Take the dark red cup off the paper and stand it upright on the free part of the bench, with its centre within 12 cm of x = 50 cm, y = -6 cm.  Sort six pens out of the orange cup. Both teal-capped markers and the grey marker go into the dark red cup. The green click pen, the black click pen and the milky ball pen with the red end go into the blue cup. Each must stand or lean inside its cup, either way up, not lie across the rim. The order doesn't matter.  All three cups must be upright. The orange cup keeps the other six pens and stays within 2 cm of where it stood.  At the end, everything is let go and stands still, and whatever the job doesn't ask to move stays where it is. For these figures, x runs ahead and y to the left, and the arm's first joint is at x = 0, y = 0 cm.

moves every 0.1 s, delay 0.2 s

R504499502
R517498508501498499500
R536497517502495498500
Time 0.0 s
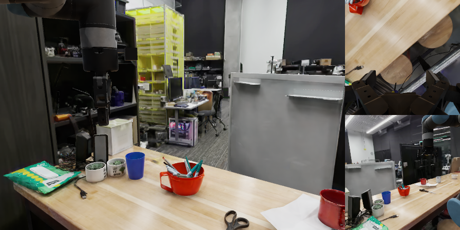C512 R465531374500600501524501403085

R557497525503492498500
R575498531503490497500
R592503535504488496500
R606509536504487495500
R617518535504485494500
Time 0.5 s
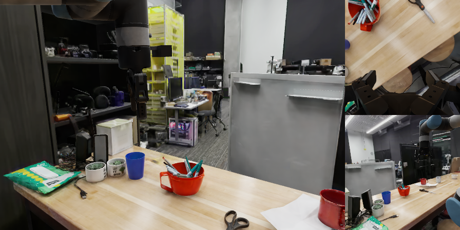C512 R488530384504600505534504406085

R625527531503485494500
R630538526503484493500
R630548519502484493500
R627557513502484492500
R619564506501485492500
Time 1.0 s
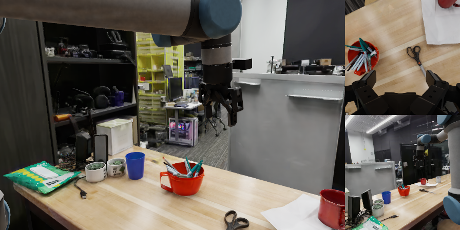C512 R543540399512598513556504417085

R608567500501486492500
R595567495500487492500
R580563492500489493500
R563555490499491495500
R546544491500493496500
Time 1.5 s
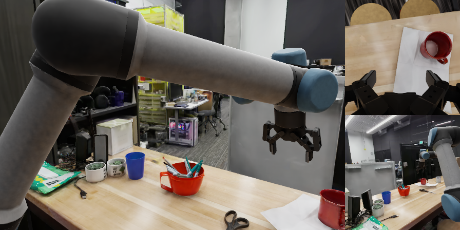C512 R594568401522596518573496432085

R527528493500496498500
R511514497
R502505498
R500504499
R500504499
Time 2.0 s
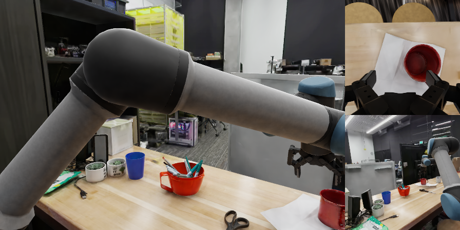C512 R610582398525595520578492438085

R500503499
R499503499
R499503500
R500502500
hold
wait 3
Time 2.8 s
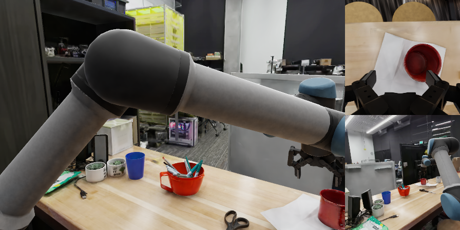C512 R610583398525595520578493438085

R501502500500500500460
R502504500500500500460
R506507501500500500460
R509509501500500500461
R511510502500500500475
R510511501500500500487
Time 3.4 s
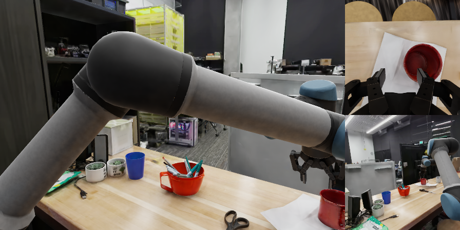C512 R611584398525595520578493438055

R509512502
R507513502
R506513503
R505513503
R504513504
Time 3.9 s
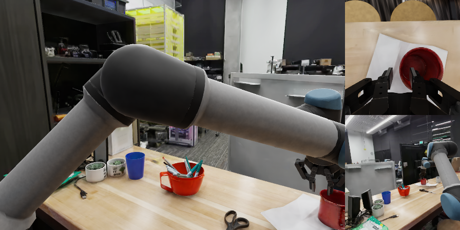C512 R615590399524595520578493438030

R504513504
R503510504
R503507503
R501502502
hold
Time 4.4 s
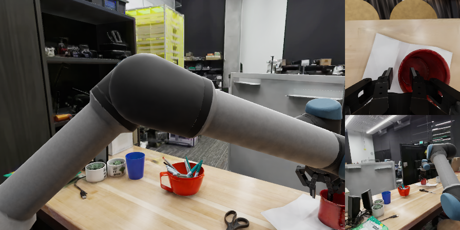C512 R617596400524595520578493438030

hold
hold
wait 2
R501499500500500499470
R501500500500500499470
R500500500500500500471
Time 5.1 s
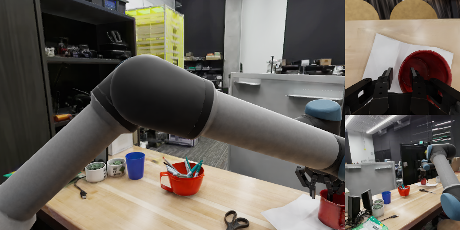C512 R617597400524595520578493438029

R499500500500500500486
R499496500500500500492
R499491500500500500492
R494478500500500501492
R490467501
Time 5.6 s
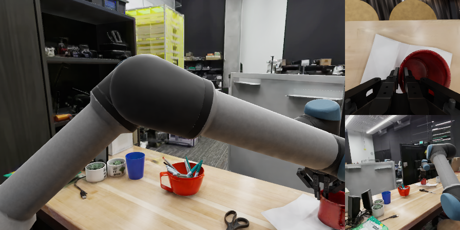C512 R617596400525595520578492438008

R481455501
R475452501
R471452500
R472455500
R478466500
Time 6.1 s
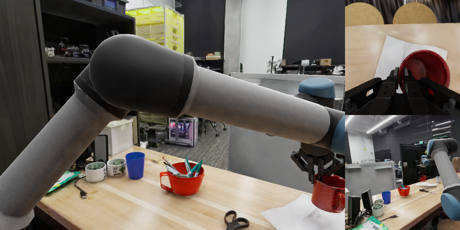C512 R610581400524595520578493438008

R484475500
R493487500
R497492500
R499497500
R499497500
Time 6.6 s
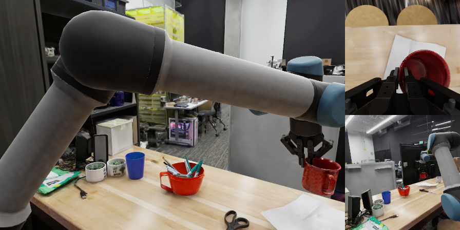C512 R602570401524595520578493438008

R500497500
R500497500
R500498500
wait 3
R496500502
R485501506499503500492
R467503512499506501492
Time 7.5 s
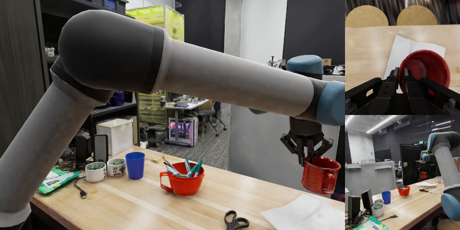C512 R602569401524595520578493438008

R450505517499509501492
R434507519500511501492
R422509519499514501492
R412511515499515501492
R407513510499516500492
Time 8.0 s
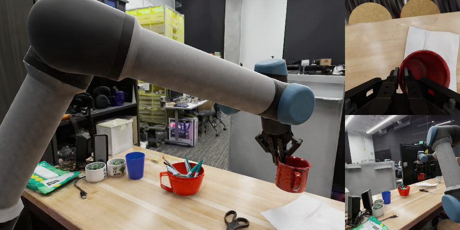C512 R586571406525595516572493431008

R405515504500516499492
R407517498500516499492
R412518492501515499492
R421517488501513499492
R434515487501511498492
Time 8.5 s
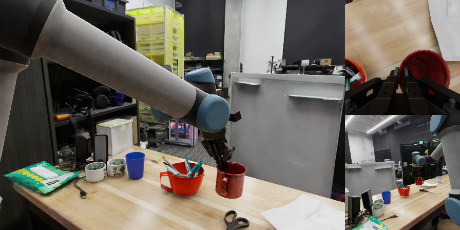C512 R543577410528596509552492415008

R450512489500508498492
R469508492500505499492
R487504496
R497502499
hold
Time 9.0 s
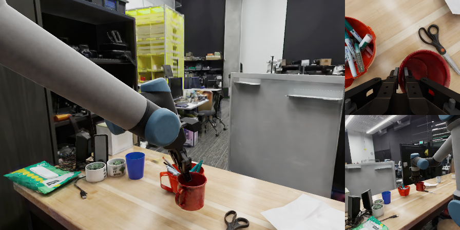C512 R515583405531595505537492408008

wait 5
R500504500
R500505500
R500510500
R500513500
R500516499
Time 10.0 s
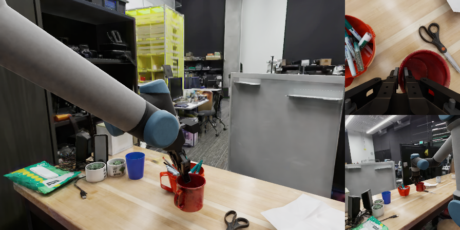C512 R514584404531595505537492407008

R500516499
R500516500
R500517500
R500516500
R500515499
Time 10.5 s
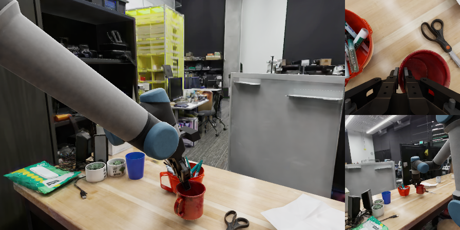C512 R514591404531595505537492407008

R500510500
R500507500
R500504500
R500503500
R500502500500500500514
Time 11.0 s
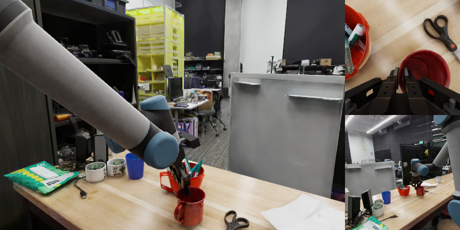C512 R514595404531595505537492407008

R500502500500500500514
R500501499500500500514
R500501499500500500506
R498496499
R497490500
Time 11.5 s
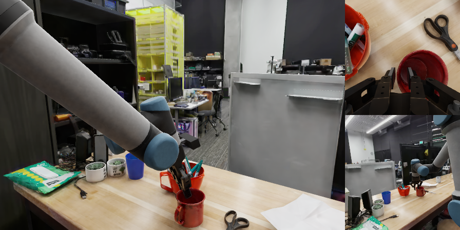C512 R514596404531595505537492407022

R492476503500500501494
R489466506500499502494
R484455516501498505494
R481453523501497507500
R479452529501496508500
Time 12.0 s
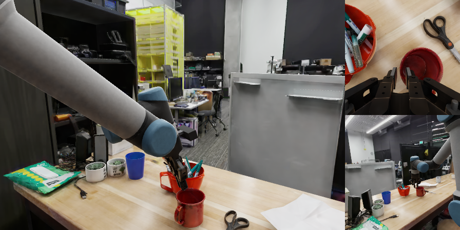C512 R512590405530595505538493408016

R479455530501496508500
R485465523501496507500
R489475516501498505500
R495487507
R497493504
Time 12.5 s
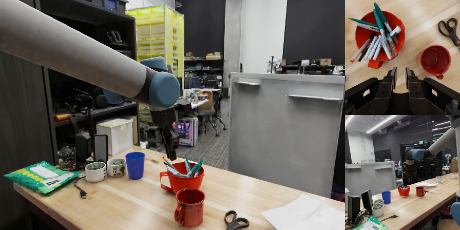C512 R503570417517598507544499410016

R500497501
R500497501
R500497501
hold
hold
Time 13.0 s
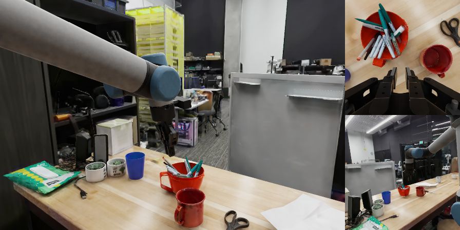C512 R502568418515599507544500410016

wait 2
R500500504499500501500
R500502515496500504500
R500506529492500507500
R498511541488500509500
R494516547485501510500
R490519548483501510500
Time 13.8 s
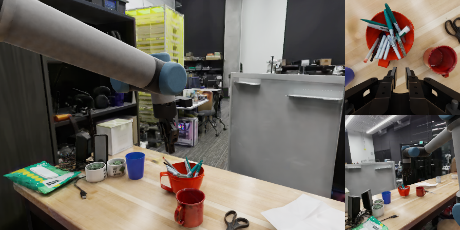C512 R502568425510600501544497410016

R487520544483500509500
R487518535486500507500
R490513522491500504500
R495508509495500501500
R499505502
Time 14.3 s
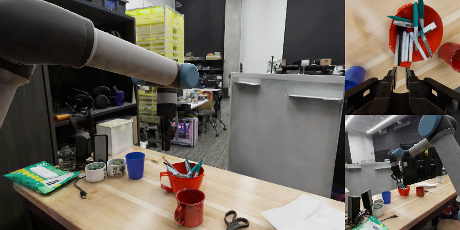C512 R497574444497598479545483412016

R501504500
R501504500
R501504500
R500503499
hold
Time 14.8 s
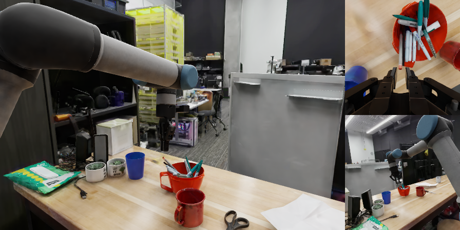C512 R496575446496597475545480413016

hold
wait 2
R500502500
R500504500
R500508499
R499512498
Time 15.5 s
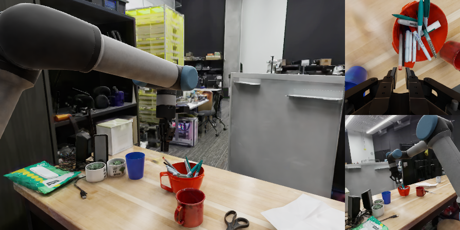C512 R496576446496597475545479413016

R499515497
R499515496
R500514496
R500514496
R500511497
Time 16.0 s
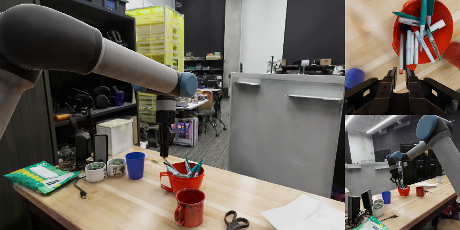C512 R496582445496597475545479413016

R500508497
R500504498
R500502499
hold
hold
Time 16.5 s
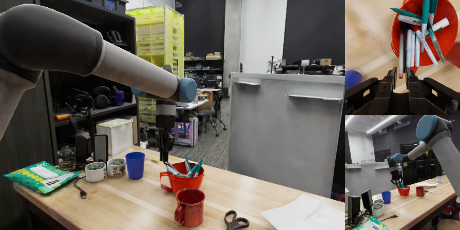C512 R495585444496597475545479413016

R500501499500501500484
R500501499500501500484
R500501500500501500485
R500500500500500500493
R499497500500500501493
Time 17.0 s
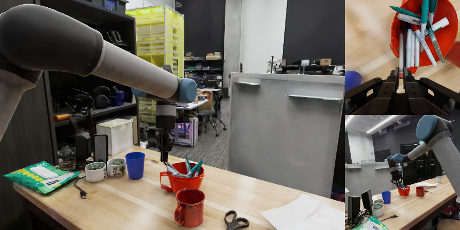C512 R495585444496597475544479413007

R498495500499500502493
R497486500499500504493
R497479500499500506493
R498468500499500507493
R498461500499500506493
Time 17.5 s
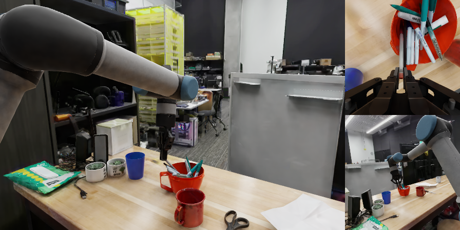C512 R495584444494596474545479413007

R499453500499500503493
R500449500
R501449500
R500452500
R500464500
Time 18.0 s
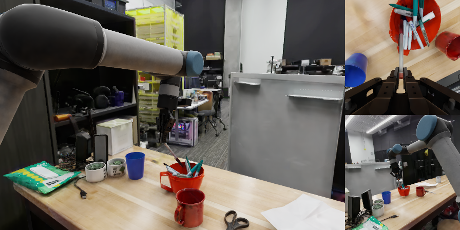C512 R494566444487595472547481414007

R500473500
R500486500
R500492500
R500496500
R500496500
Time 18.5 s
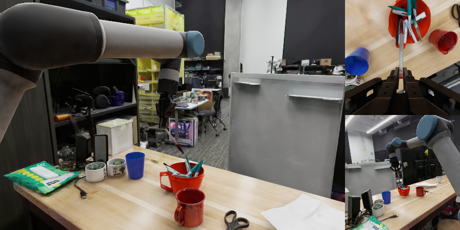C512 R494552444487595472547481414007

R500497500
R500498500
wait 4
R489501504502503502493
R462506515507511505493
R427510528512520510493
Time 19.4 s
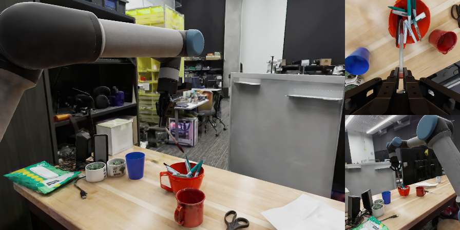C512 R494552444487595472547481414007

R401510536514527514493
R393505534513528518493
R405500525510524518493
R434498514506516513493
R469499506503507506493
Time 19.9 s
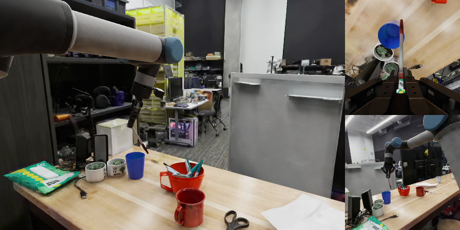C512 R458554456463593498515504401007

R491501502
R499502500
R499502500
R499502500
hold
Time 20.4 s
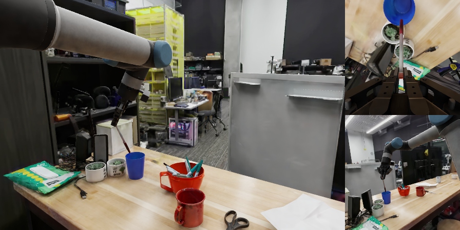C512 R446554459456589506504509401007

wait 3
R499503500
R498504501
R498508501
R499511502
R501515502
R503515502
R505515502
R506515501
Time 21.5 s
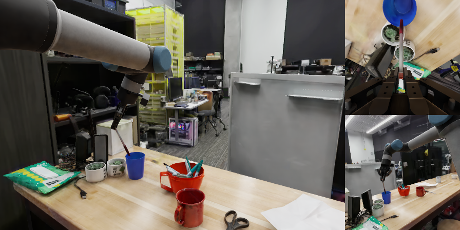C512 R446558459456589507505509401007

R507516501
R507516501
R507516502
R507516501
R507516501
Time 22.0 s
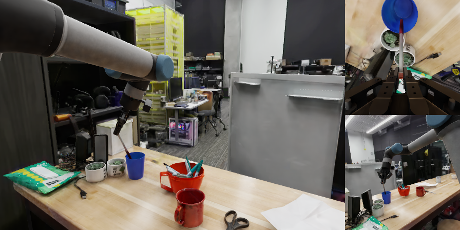C512 R448563460456589507505510401007

R507516501
R507516501
R507517501
R508516501
R507516501
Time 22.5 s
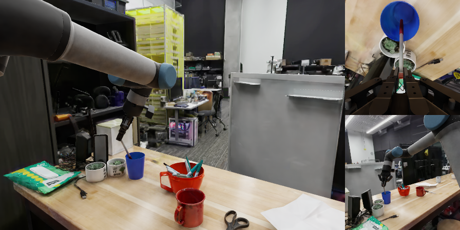C512 R450570461456589507505510401007

R507516501
R507516501
R506513500
R505509500
R503506499
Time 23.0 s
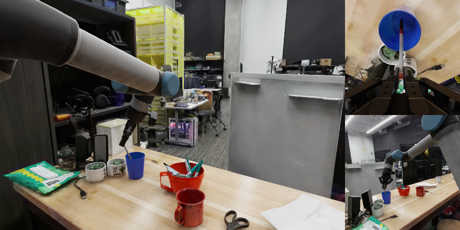C512 R453576462456589507505510401007

R503504500
R502503499499500500514
R502502500499500500508
R502499499499500500508
R502495500
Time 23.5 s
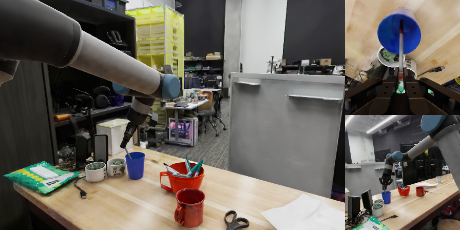C512 R453577461456589506505509401011

R504488498500499498500
R506482497500499496500
R509479495500498493500
R510480495500498492500
R508485496500497492500
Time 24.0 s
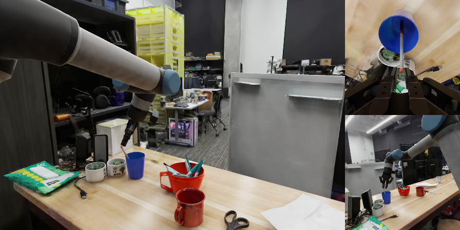C512 R455574461458591505506508401015

R506489498500498494500
R503493499500499497500
R501495500
R500496500
R500497500
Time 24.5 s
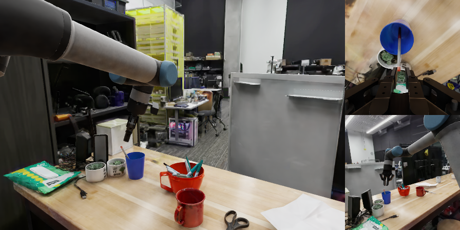C512 R458569459466594504509507401015

R500497500
R500497500
R501498500
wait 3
R503502499500499498500
R511509496501497493500
R523518492502493486500
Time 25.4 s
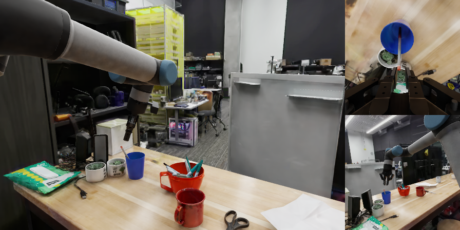C512 R458569459466594504510508401015

R535526487502491480500
R543528484502489475500
R548526480501489472500
R550521477500489470500
R547515475499491471500
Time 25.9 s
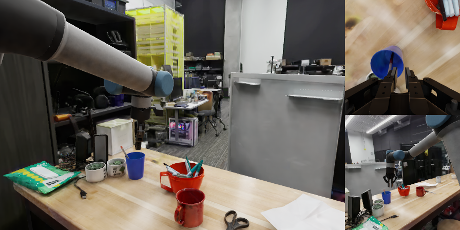C512 R472578455493600504523506403015

R542508474499493473500
R534503475498495477500
R526500479498497482500
R515499486499498488500
R506500493500499495500
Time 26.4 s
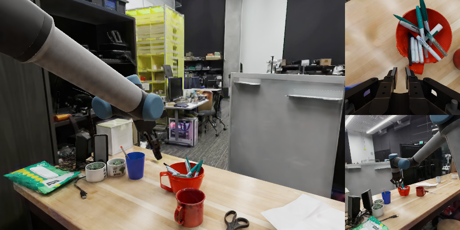C512 R491582444535594504535492407015

R501501497
hold
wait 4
R500501500497498499500
R500502501495496499500
R500504501490491497500
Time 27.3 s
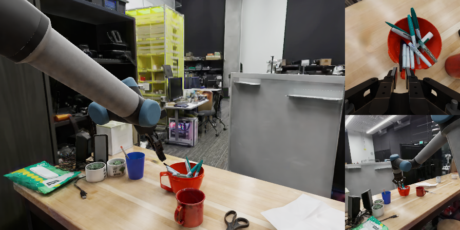C512 R494582441541591504535488407015

R501506502488487497500
R501507502486486496500
R502508502487487497500
R503510501491492498500
R505513501495495499500
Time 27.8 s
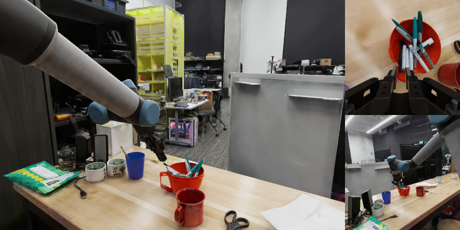C512 R494583441545589498547474416015

R504511501
R503510500
R502506499
R501505499
R500503500
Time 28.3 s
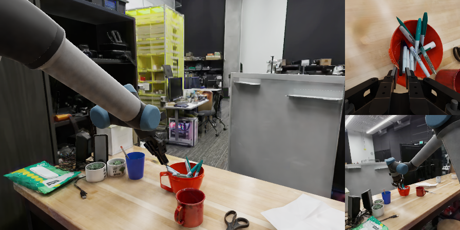C512 R496586442547588495553467422015

R500503500
R500503500499500500485
R500502500499500500485
R500502500500500500486
R500501500500500500494
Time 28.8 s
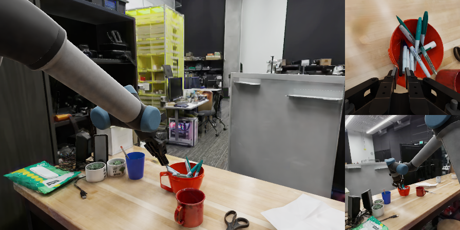C512 R496588441547588494553466422010

R499498500500500501494
R498495500499500502494
R495487499499500504494
R493479498499500506494
R493466498499500506494
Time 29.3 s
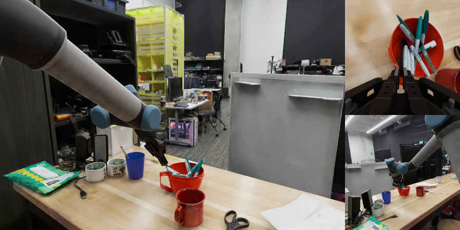C512 R496587441546589493554466423006

R494459499499500506494
R497450499500500503494
R498446500
R500446500
R500449500
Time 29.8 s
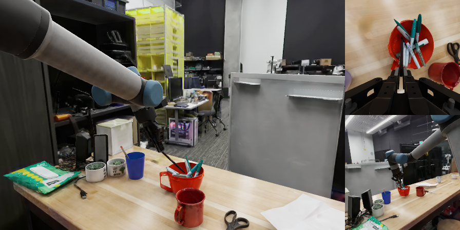C512 R493574441538592491556469423006

R501462500
R500472500
R500486500
R500491499
R500496500
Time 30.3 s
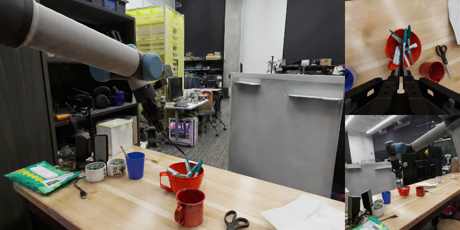C512 R493555441538592491556469423006

R500496500
R500496500
R500497500
R500497500
hold
hold
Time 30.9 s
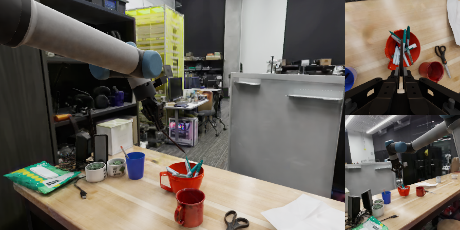C512 R493554441539592492556469423006

hold
hold
R496501503501501502494
R483502513503505505494
R465504525507510510494
R447505536509515514494
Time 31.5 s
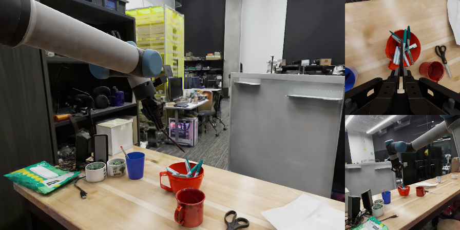C512 R492553441537592492556471422006

R434506540509518518494
R426504540507520519494
R424502536505521519494
R429499530503520518494
R442499522501516515494
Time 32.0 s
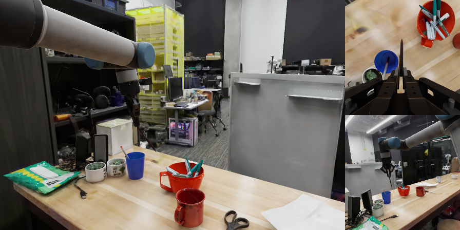C512 R469554455516599498541492409006

R463500514499510510494
R483503506499504504494
R496504502
R499504500
R499502501
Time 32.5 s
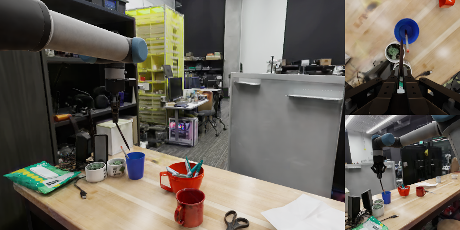C512 R446552464495600499520500402006

R499503500
R500502500
hold
hold
hold
hold
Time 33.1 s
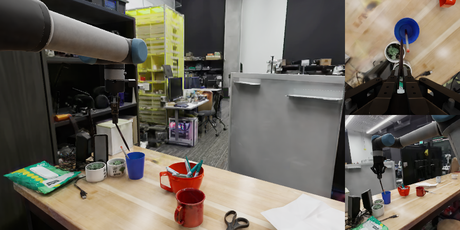C512 R446553465495600499520500402006

R501503500
R502505500
R504509500
R506513500
R507516500
R507516500
R507516500
R507516501
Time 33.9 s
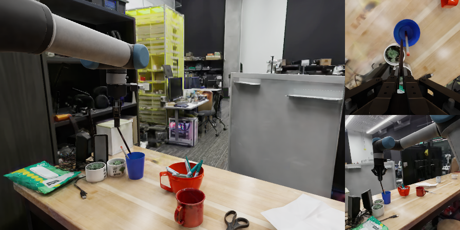C512 R448557465495600499520500402006

R507516501
R506516501
R506516500
R507516500
R507516500
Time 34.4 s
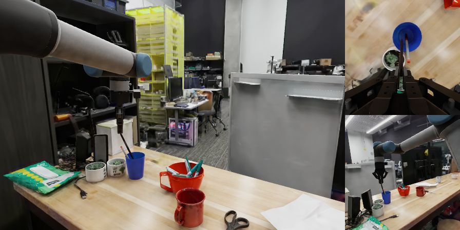C512 R450564465495600499521500402006

R507516501
R506516501
R507516500
R507516500
R507516500
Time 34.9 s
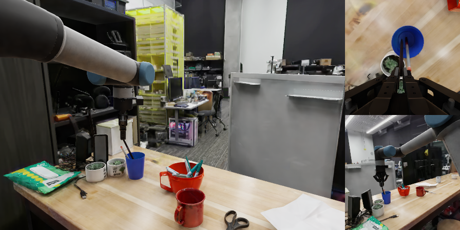C512 R453571466495600499521500402006

R505513500
R504510500
R502505500
R502503500
R501502499500500500514
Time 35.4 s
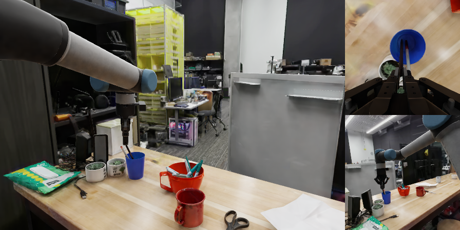C512 R455576466495600499521500402006

R501502499500500500509
R500496499500500500509
R499490500
R499477500498504500500
R499466500497507500500
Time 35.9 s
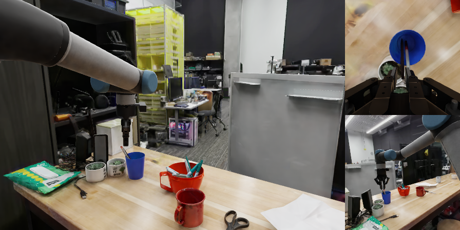C512 R455577466495600499521500402015

R499454500496512499500
R499450500495514498500
R499449500494516498500
R499452500494516499500
R499466500496512499500
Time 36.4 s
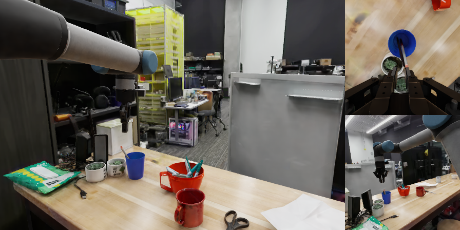C512 R455560466496600493505493400015

R499476500498508499500
R498490500499503499500
R498495500
hold
hold
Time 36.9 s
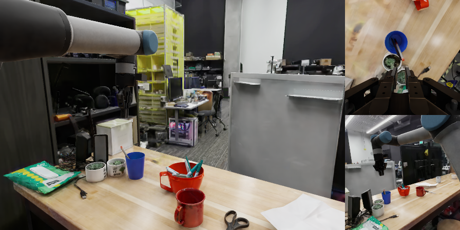C512 R455548465496599489490488401015

hold
R514505503498505500500
R552521506494517500500
R600544506488531498500
R635564496484542497500
R594546494489529498500
R591548484489528498500
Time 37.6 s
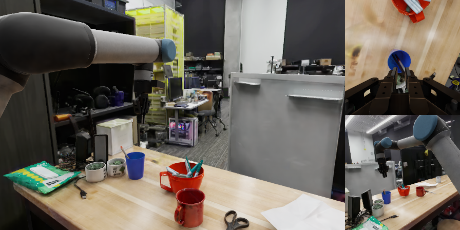C512 R478558467493598480465479409015

R586548477489526498500
R587550474489527498500
R539524485495513499500
R510506496498503500500
hold
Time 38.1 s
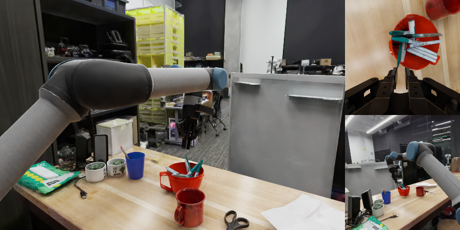C512 R517579460485594468431467436015

hold
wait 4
R500502499500501500500
R499504499
R499508498499502501500
R498509498498503502500
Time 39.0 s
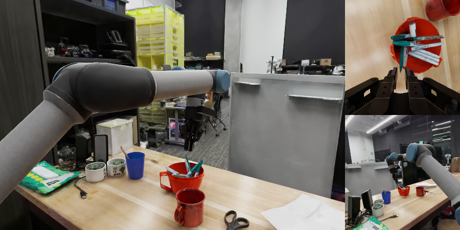C512 R519581459484593467429466438015

R498511497498503501500
R497513496
R498513495
R497511495
R498506496
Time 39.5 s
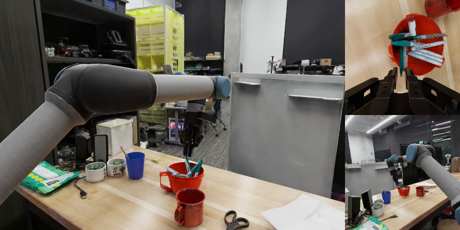C512 R518586457482592465428464441015

R499503497
hold
R500498500
R500497500
R501497500
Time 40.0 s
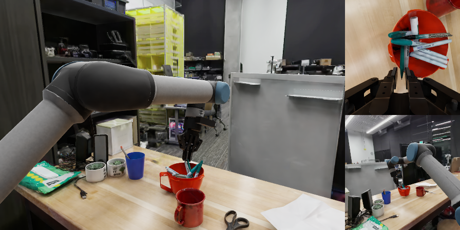C512 R518590456482592465428464441015

R500497500500500500485
R500498500500500500485
R500499499500500500486
R500499500500500500494
R500496501501500501494
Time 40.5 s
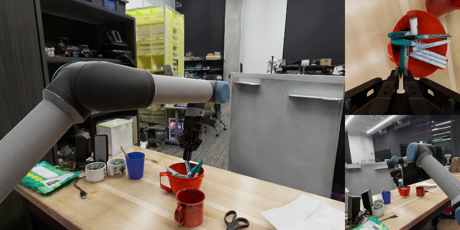C512 R518590456482592465428463441006

R499493503502500501494
R497486508504500502494
R495478513505500502494
R494471519506500502494
R492470522505500502494
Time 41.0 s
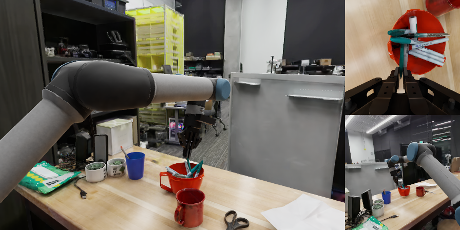C512 R517586458480593468428464440006

R493466517507500502494
R495463511509500503494
R499457499512500505494
R503452492514500506494
R504460489512500505494
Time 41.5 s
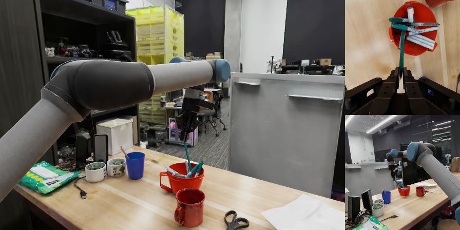C512 R515572465478595478429468437006

R503471492509500503494
R501487497504500501494
R500494498
hold
hold
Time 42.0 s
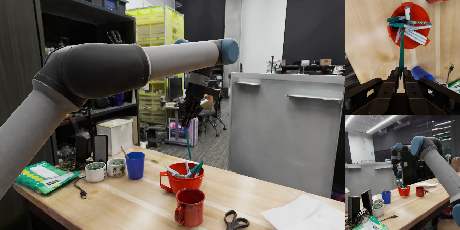C512 R516556462471596493431474432006

hold
hold
R473499518504501502494
R409495552510504508494
R350490575515507515494
R387491552511505512494
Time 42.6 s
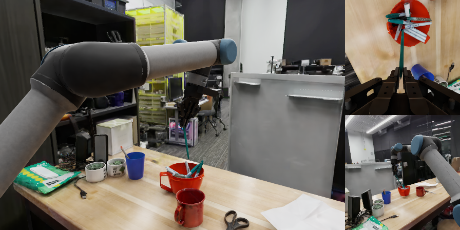C512 R510556466470595496431475432006

R421492529507503509494
R469496510502500503494
R476497508
hold
R499502500
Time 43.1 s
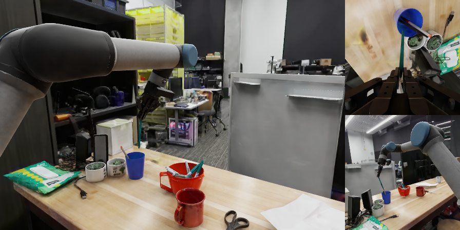C512 R469553484456589510431474433006

R499502500
R499502500
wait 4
R500503500
R500505500
R500510499
R500513498
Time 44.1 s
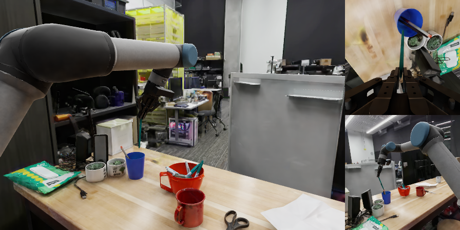C512 R469553484456589510431474433006

R499515496
R500513495
R500511494
R501510494
R501510494
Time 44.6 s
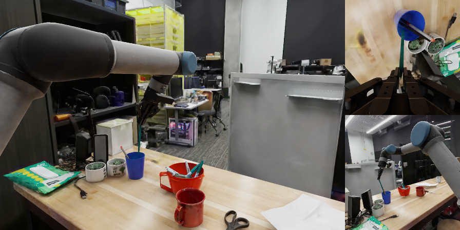C512 R468560483456589510431473433006

R502510494
R502510493
R502510493
R501510493
R501510493
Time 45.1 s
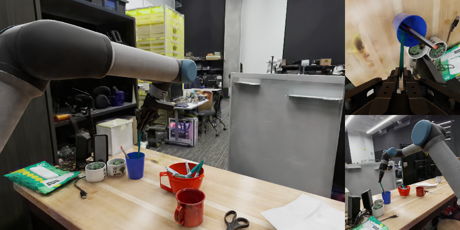C512 R468566480456589510431473433006

R501510493
R502510493
R502510493
R502510493
R502510493
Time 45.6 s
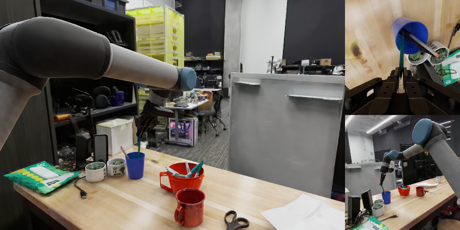C512 R468572478456589510431473433006

R502510493
R502510493
R502510494
R502507495
R502503496
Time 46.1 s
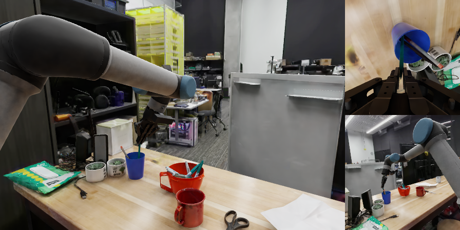C512 R468579475456589510431473433006

R502499497
R502498498
R501499499500501500514
R501499499500501500509
R502495500500501500509
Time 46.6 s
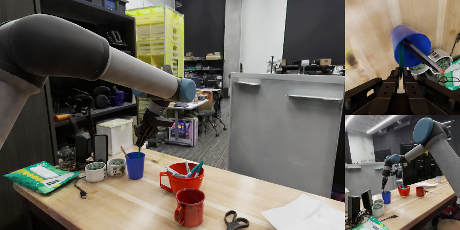C512 R468581474456589510431473433006

R503490500
R507482499500503501500
R511475497499506501500
R515472496498510503500
R517472495497512503500
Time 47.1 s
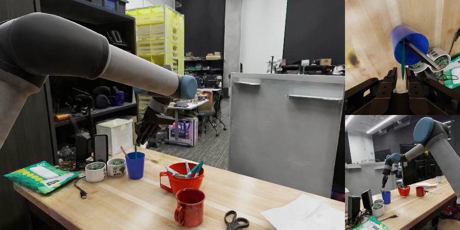C512 R469578473456589510430473434015

R514479495498510503500
R510485496498507502500
R504492498499503501500
R502495500
R500498501
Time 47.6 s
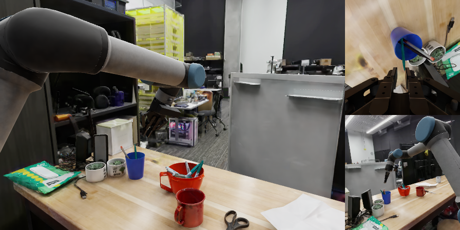C512 R475568471454588513422467446015

hold
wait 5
R519504496499505502500
R565515482495517505500
R620528459491532510500
R593523466493525508500
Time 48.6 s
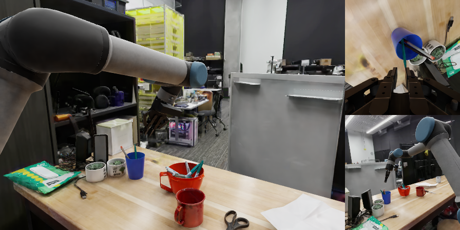C512 R480568470453587515420466450015

R601526453493528509500
R599528445493528509500
R585525451494524508500
R546516469496513505500
R517507488498505502500
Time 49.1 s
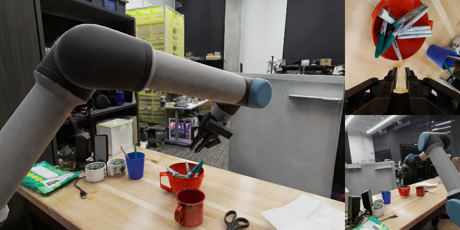C512 R524578452451583526413452491015

R513506491499504502500
R501503499
R500503499
R500504499
R500504499
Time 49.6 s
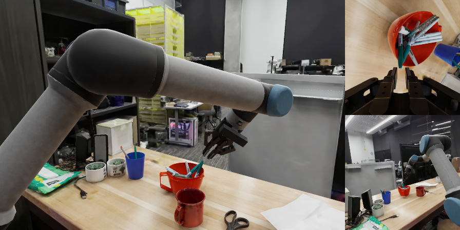C512 R536581444451582529415448502015

R501502499
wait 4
R499502501
R498504501
R496507503
R494509504
R492510505
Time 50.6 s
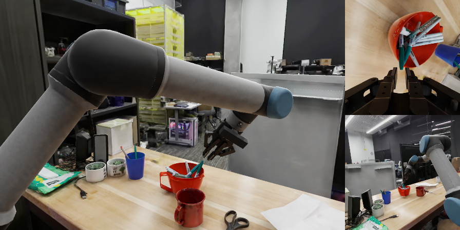C512 R536582444450582529415448502015

R492510505
R492510505
R493509505
R494507504
R495505504
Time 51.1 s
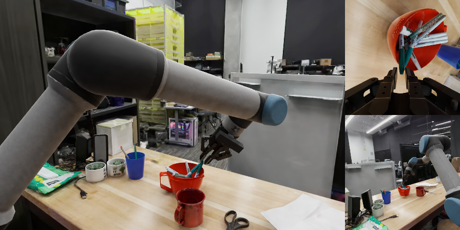C512 R533587446450582529415448502015

R497503503
R498501502
hold
hold
R498500501500499500485
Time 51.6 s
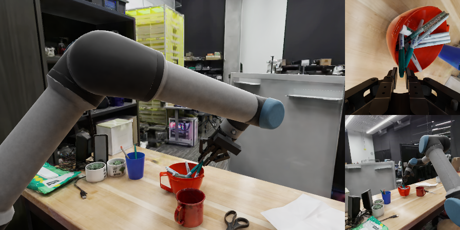C512 R532589446450582529415448502015

R499500501500499500485
R499500501500500500485
R500500500500500500489
R501496501501500499489
R502492502502500498489
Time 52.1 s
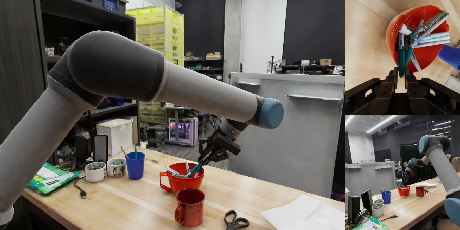C512 R532589447450582529415447502011

R505484507504500497490
R507476510505500497490
R509468512506500496490
R509464512506500495490
R503457502508500494490
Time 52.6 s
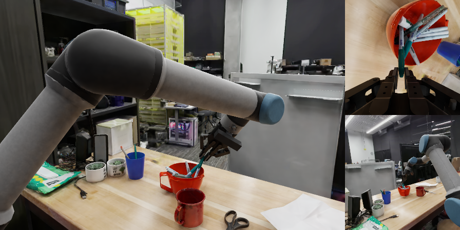C512 R533584449452582532414450500011

R498452492510500493490
R492449481511500492490
R490450477512500491490
R491460480509500493490
R493471485507500495490
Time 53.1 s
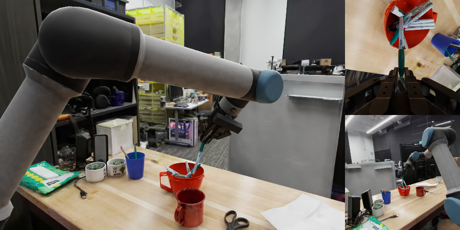C512 R534568448459581542410457494011

R498486493503500497490
R499492496
R501496499
R500497499
R500497499
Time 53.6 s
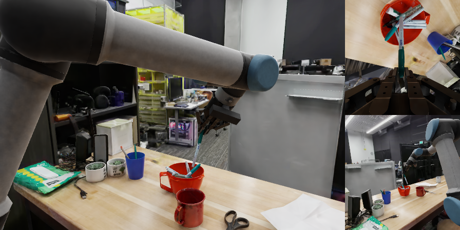C512 R531557442464579549407465490011

R500497499
R500497500
R500499500
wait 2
R501500493499502499490
R502502477498507497490
R501506455496513493490
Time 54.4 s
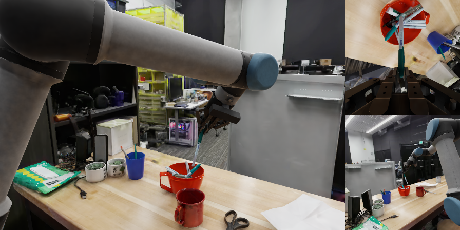C512 R531556442465579550407465490011

R499509440495517491490
R495511435494519490490
R494511443495517492490
R494508461497513494490
R497504482499506497490
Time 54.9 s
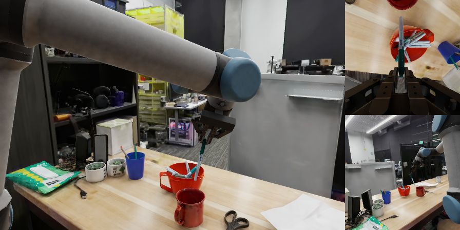C512 R530560420486586550404476514011

R499502495
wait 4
R500503499
R499504499
R498508497
R497511496
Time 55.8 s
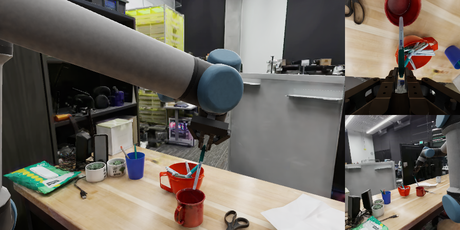C512 R529561413493587549404480522011

R496513495
R496512495
R496512495
R496512494
R496512494
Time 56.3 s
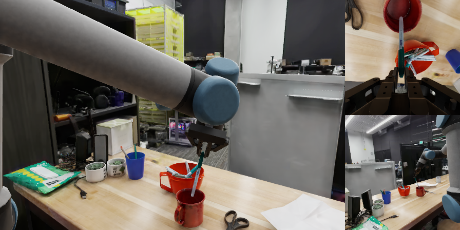C512 R527566411493587549404480522011

R496512494
R496512495
R496512495
R496512495
R497512495
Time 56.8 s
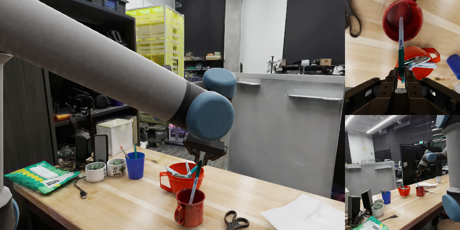C512 R526572408493587549404480522011

R497512495
R496512495
R496513495
R496513495
R498510496
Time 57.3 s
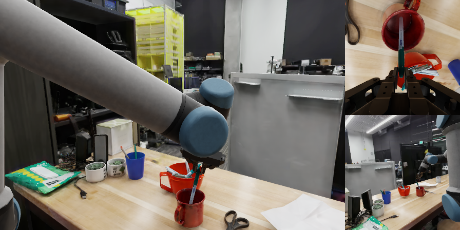C512 R524577406493587549404480522011

R498508497
R499504499
R499503500
R500501500500500501514
R500502501500500501509
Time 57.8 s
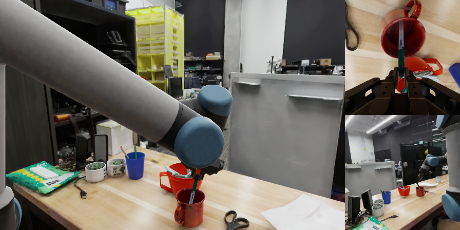C512 R523581404494587549404481522011

R500497500500500500509
R501492500
R502480505497502501500
R503472510495504502500
R503464519490507503500
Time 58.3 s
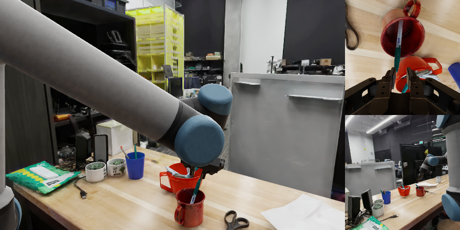C512 R523580404493587549404480522020

R503462525488509504500
R503463530486510504500
R503466529487510504500
R501476521490508503500
R501483514494506502500
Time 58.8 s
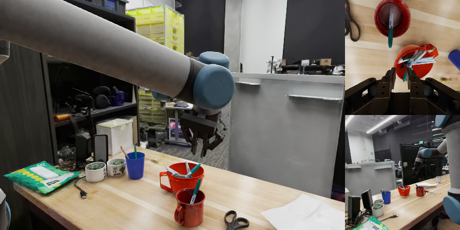C512 R525564414493594534409480537020

R500493506497502501500
R500497503
hold
hold
hold
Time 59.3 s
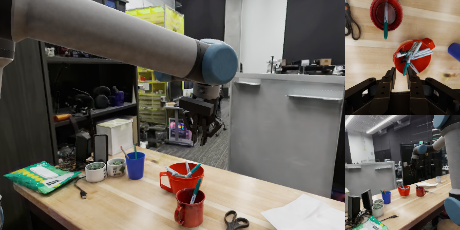C512 R525559419493596528412481544020

R501502504498502502500
R504509511495505504500
R507519522489510508500
R508529532484515510500
R507536539480518511500
R504541541478519509500
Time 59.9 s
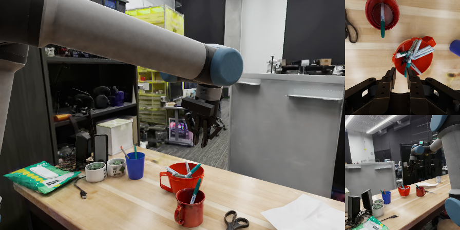C512 R527563424489597520418480553020

R500544540477517506500
R496542536478515503500
R494535529483512502500
R495523518489508501500
R498511508495504500500
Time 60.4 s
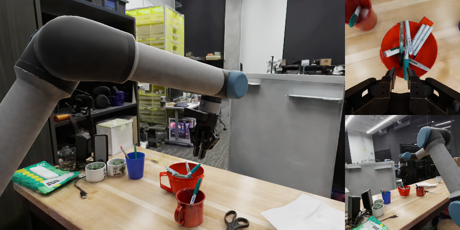C512 R528580440480598493436493577020

R500503502
hold
hold
hold
R499502500
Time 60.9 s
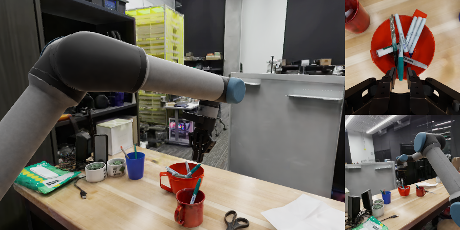C512 R527585445479597485442500581020

R499504499
R499508499
R499510498
R498512498
R498513497
R498512497
R498512497
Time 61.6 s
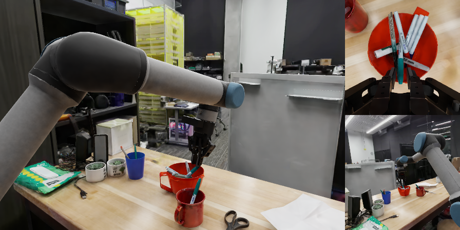C512 R526589444479597485442500581020

R498509498
R499506499
R499503499
R500502499
hold
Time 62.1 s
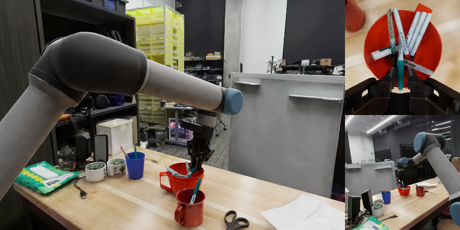C512 R525593443479597485442500581020

hold
R500500499500500500480
R500501499500500500480
R500500500500500500481
R500500500500500500488
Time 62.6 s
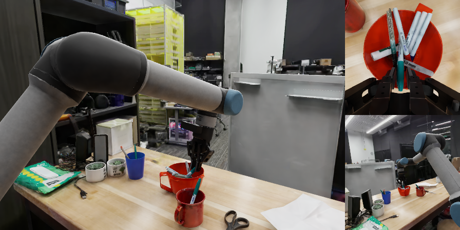C512 R525594443479597485442500581016

R501496500502500498488
R502493501503500496488
R507484504505500493490
R511478508506500492490
R514471509506500492490
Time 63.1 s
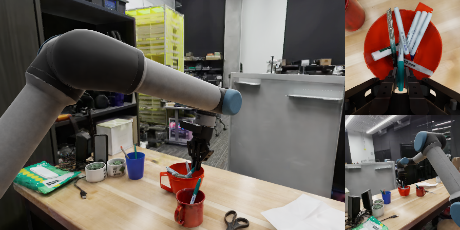C512 R526593444482597487442500581012

R515468508505500493490
R507462496506500491490
R500457484507500490490
R491454473508500488490
R489454470508500489490
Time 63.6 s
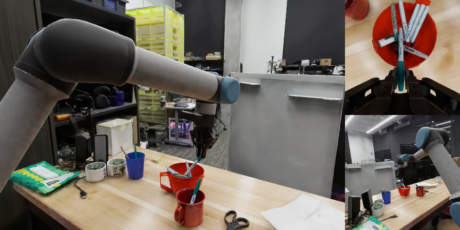C512 R530581445494600496442500581012

R489464476507500491490
R493473483505500494490
R497487492502500497490
R499492496
R501497499
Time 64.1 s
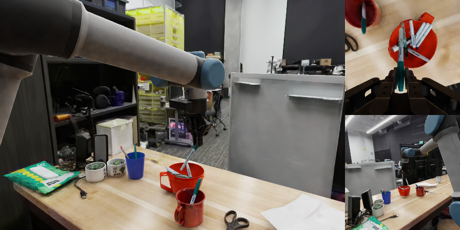C512 R526566435507600505442500581012

R500497500
R500497500
R500497500
R500498500
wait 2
R501498496502499499490
R504498484505495496490
R505497469509490492490
R503497458511487488490
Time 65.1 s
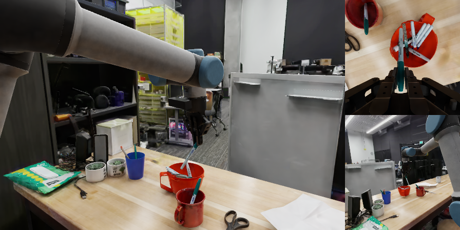C512 R526564433509599507441500581012

R499496455511486486490
R497497459509487486490
R496499472505491490490
R498500487502496495490
R499501497
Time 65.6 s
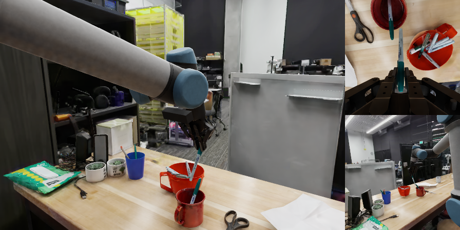C512 R526563416524594525426501567012

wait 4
R499502499
R499504499
R498508498
R498512497
R497515496
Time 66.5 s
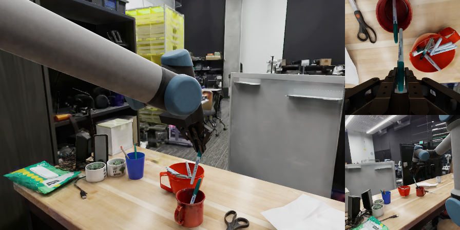C512 R526563414526593526425502566012

R496515496
R496515495
R496515495
R496515494
R496515495
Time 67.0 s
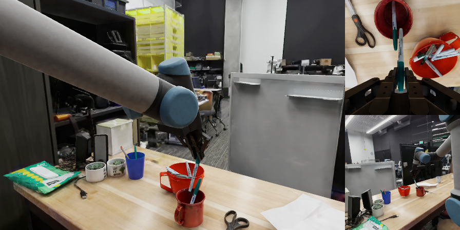C512 R524569412526593526425502566012

R496515495
R496515495
R495515494
R496516494
R496515495
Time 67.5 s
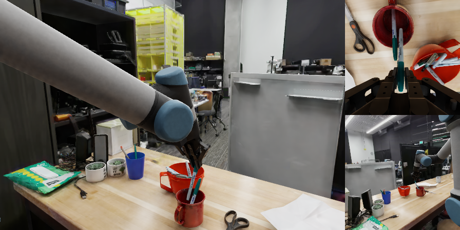C512 R522575409526593526425503566012

R496515495
R495515495
R495516495
R496516495
R496516495
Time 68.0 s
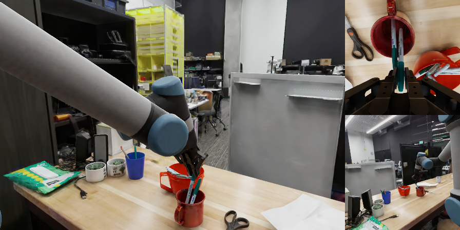C512 R521580407526593526425503566012

R497513496
R498510497
R499506498
R499504499
R499503500500500501514
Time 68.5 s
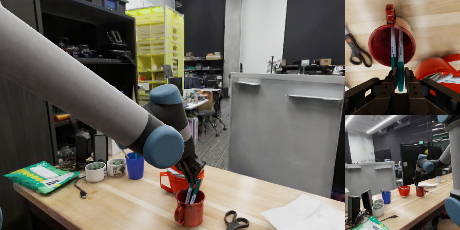C512 R519585405526593526425503566012

R500503500500500501508
R500498500500500501508
R500492500
R499479503499498500500
R499471507497496499500
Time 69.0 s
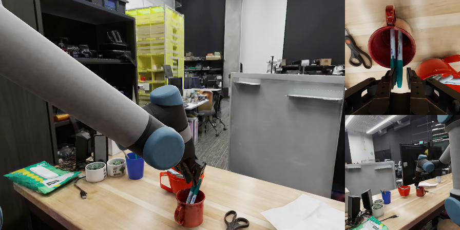C512 R519586405526593526425502566020

R499467513495492499500
R499469517493489499500
R499477516494490499500
R499484513495493499500
R499493506497497499500
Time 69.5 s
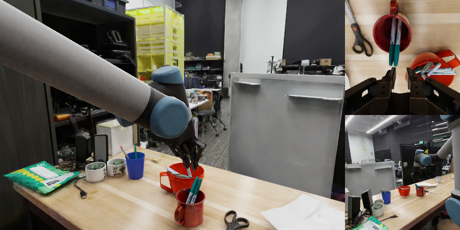C512 R519574409524594523419507558020

R499497503
hold
hold
hold
hold
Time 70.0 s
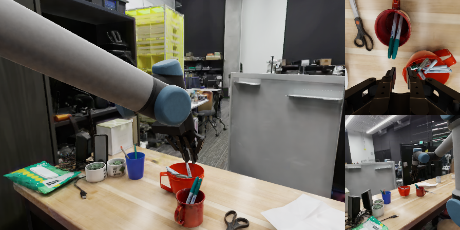C512 R518571411524595520416510554020

R501502508498496500500
R504508527492488499500
R505518552484477498500
R501528571478469497500
R494534578476466497500
R488534572479469497500
R489525550486479498500
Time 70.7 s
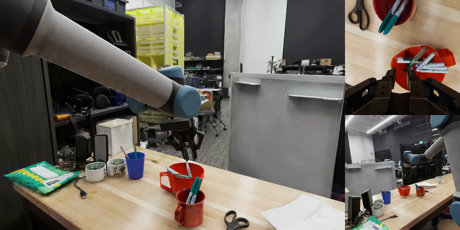C512 R519576427522597510406519530020

R494513523493490499500
R498504505498498500500
hold
hold
hold
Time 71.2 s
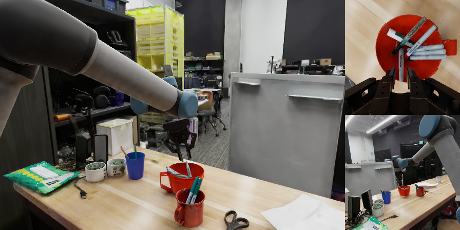C512 R516585447525597497403524497020

hold
R501502500
R501504500
R502508500
R503512499
R504515499
R505515499
R504515499
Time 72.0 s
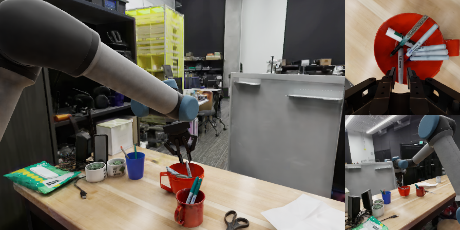C512 R516588447524597497403524497020

R504515499
R504515498
R504514498
R503511498
R502508499
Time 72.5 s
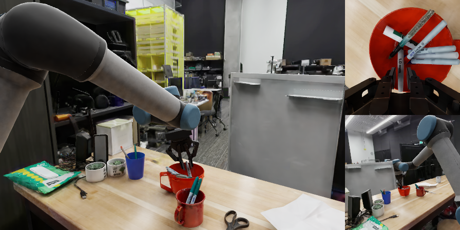C512 R518595447525597497403524496020

R502505499
R501503499
R501502499
hold
R501501499500500500480
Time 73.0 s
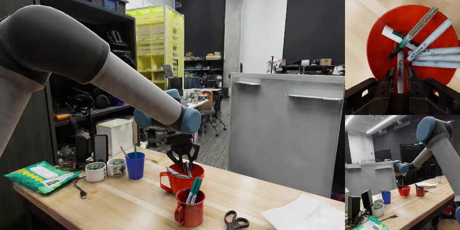C512 R519597447524597497403524496020

R500501500500500500480
R500501500500500500481
R500500500500500500490
R500498499503500501489
R500496499505500501489
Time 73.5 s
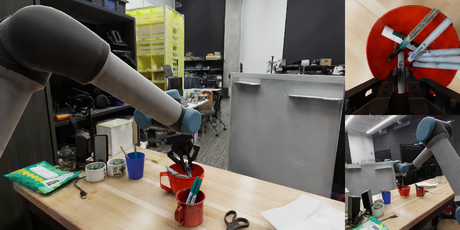C512 R519597447524597497403524497011

R500489500509500502490
R500484502512500503490
R498476509512500503490
R497473516510500502490
R496468515507500501490
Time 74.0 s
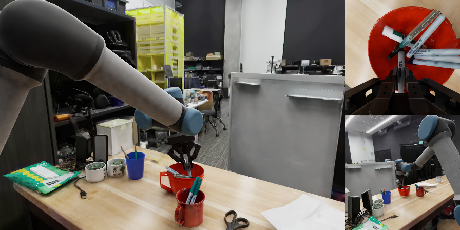C512 R519594447521597508402521499011

R496465509506500501490
R497459492506500501490
R500457480507500501490
R502454467508500501490
R502454463508500501490
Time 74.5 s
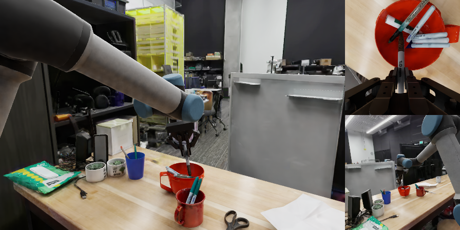C512 R517581449518597519402518501011

R501453460508500501490
R501454460508500501490
R501457463507500501490
R501459465506500501490
R500469474505500500490
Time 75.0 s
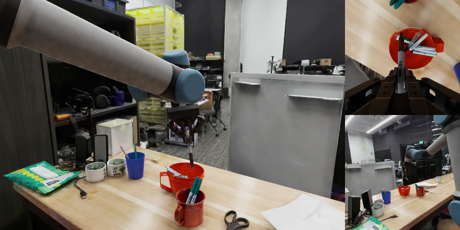C512 R518563434516594529401516503011

R500477481504500500490
R499489491
R500493496
R499497500
R499497500
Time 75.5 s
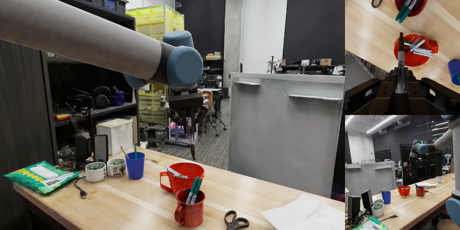C512 R519551423515592536401514504011

R499497500
R499497499
R500498500
hold
hold
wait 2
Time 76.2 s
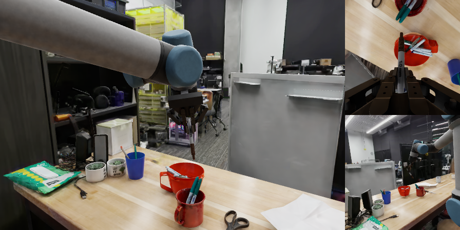C512 R518551423515592536401514504011

R507512489502505503490
R519538465508515509490
R527559443513524515490
R522552446513522513490
R511526471507512507490
R503506492502503502490
R500500500
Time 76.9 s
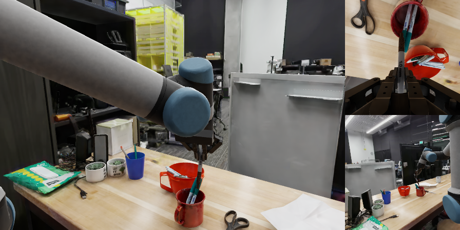C512 R526568406511589545404497529011

hold
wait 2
R500503500
R500505500
R499510499
R498514499
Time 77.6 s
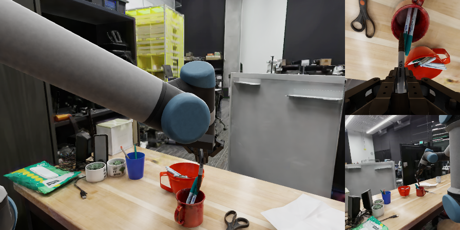C512 R526569405511588546405496530011

R498516497
R498516496
R498516494
R497517494
R497517494
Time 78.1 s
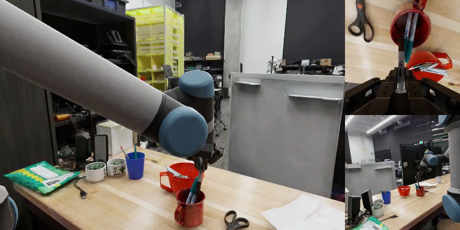C512 R526574404511588546405496530011

R497517494
R498516494
R498516494
R497516494
R497517494
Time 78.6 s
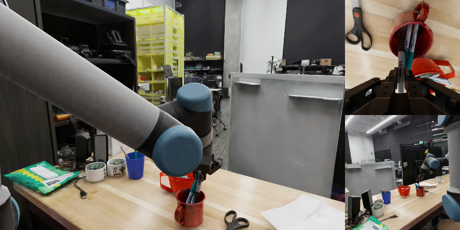C512 R525581401511588546405496530011

R497516495
R498516495
R498513496
R498510496
R499505498
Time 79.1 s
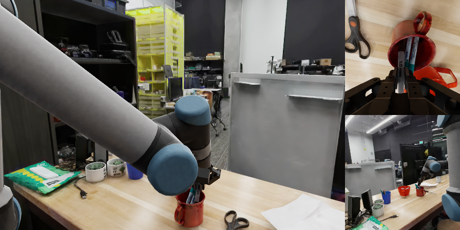C512 R524588399511588546405496530011

R499503499
R500502500500500500514
R500502500500500500509
R500497499500500500509
R499493499
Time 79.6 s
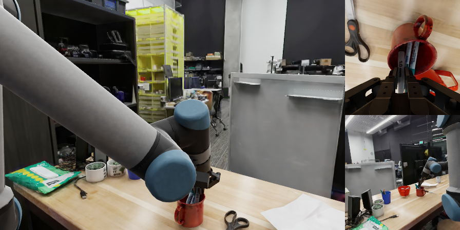C512 R523589398511588546405496531014

R499480498499500500500
R499471497498500500500
R497460494494500501540
R495457492490500502540
R493455492486500503540
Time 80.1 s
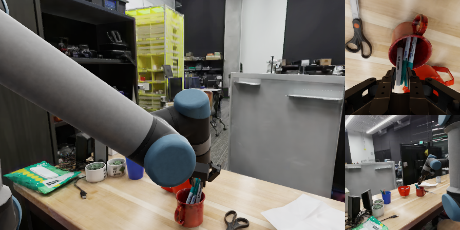C512 R523584397511589545405496531019

R492457492485500503540
R493467494488500503540
R495476495492500502530
R498489498497500500518
R499494500499500499506
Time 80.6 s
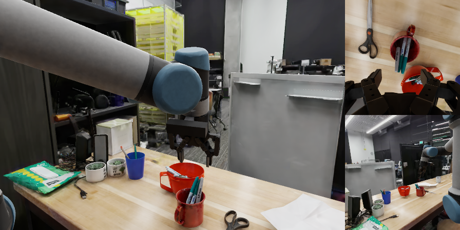C512 R520565394506597526405497532073

hold
R500498500
hold
hold
hold
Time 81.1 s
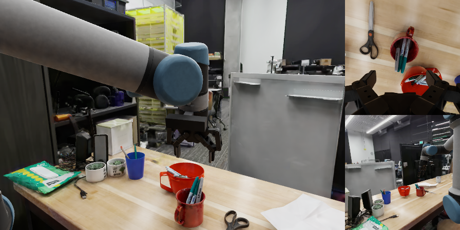C512 R519563393506597524405498532085

hold
hold
hold
hold
hold
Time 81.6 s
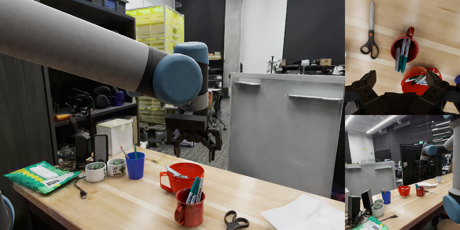C512 R519563393506597524405498532085

hold
hold
hold
hold
hold
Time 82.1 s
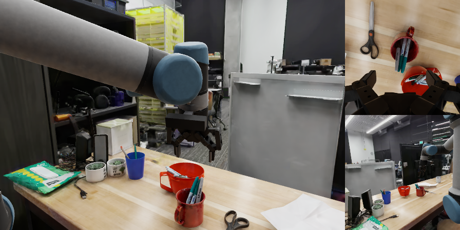C512 R519563393506597524405498532085

done
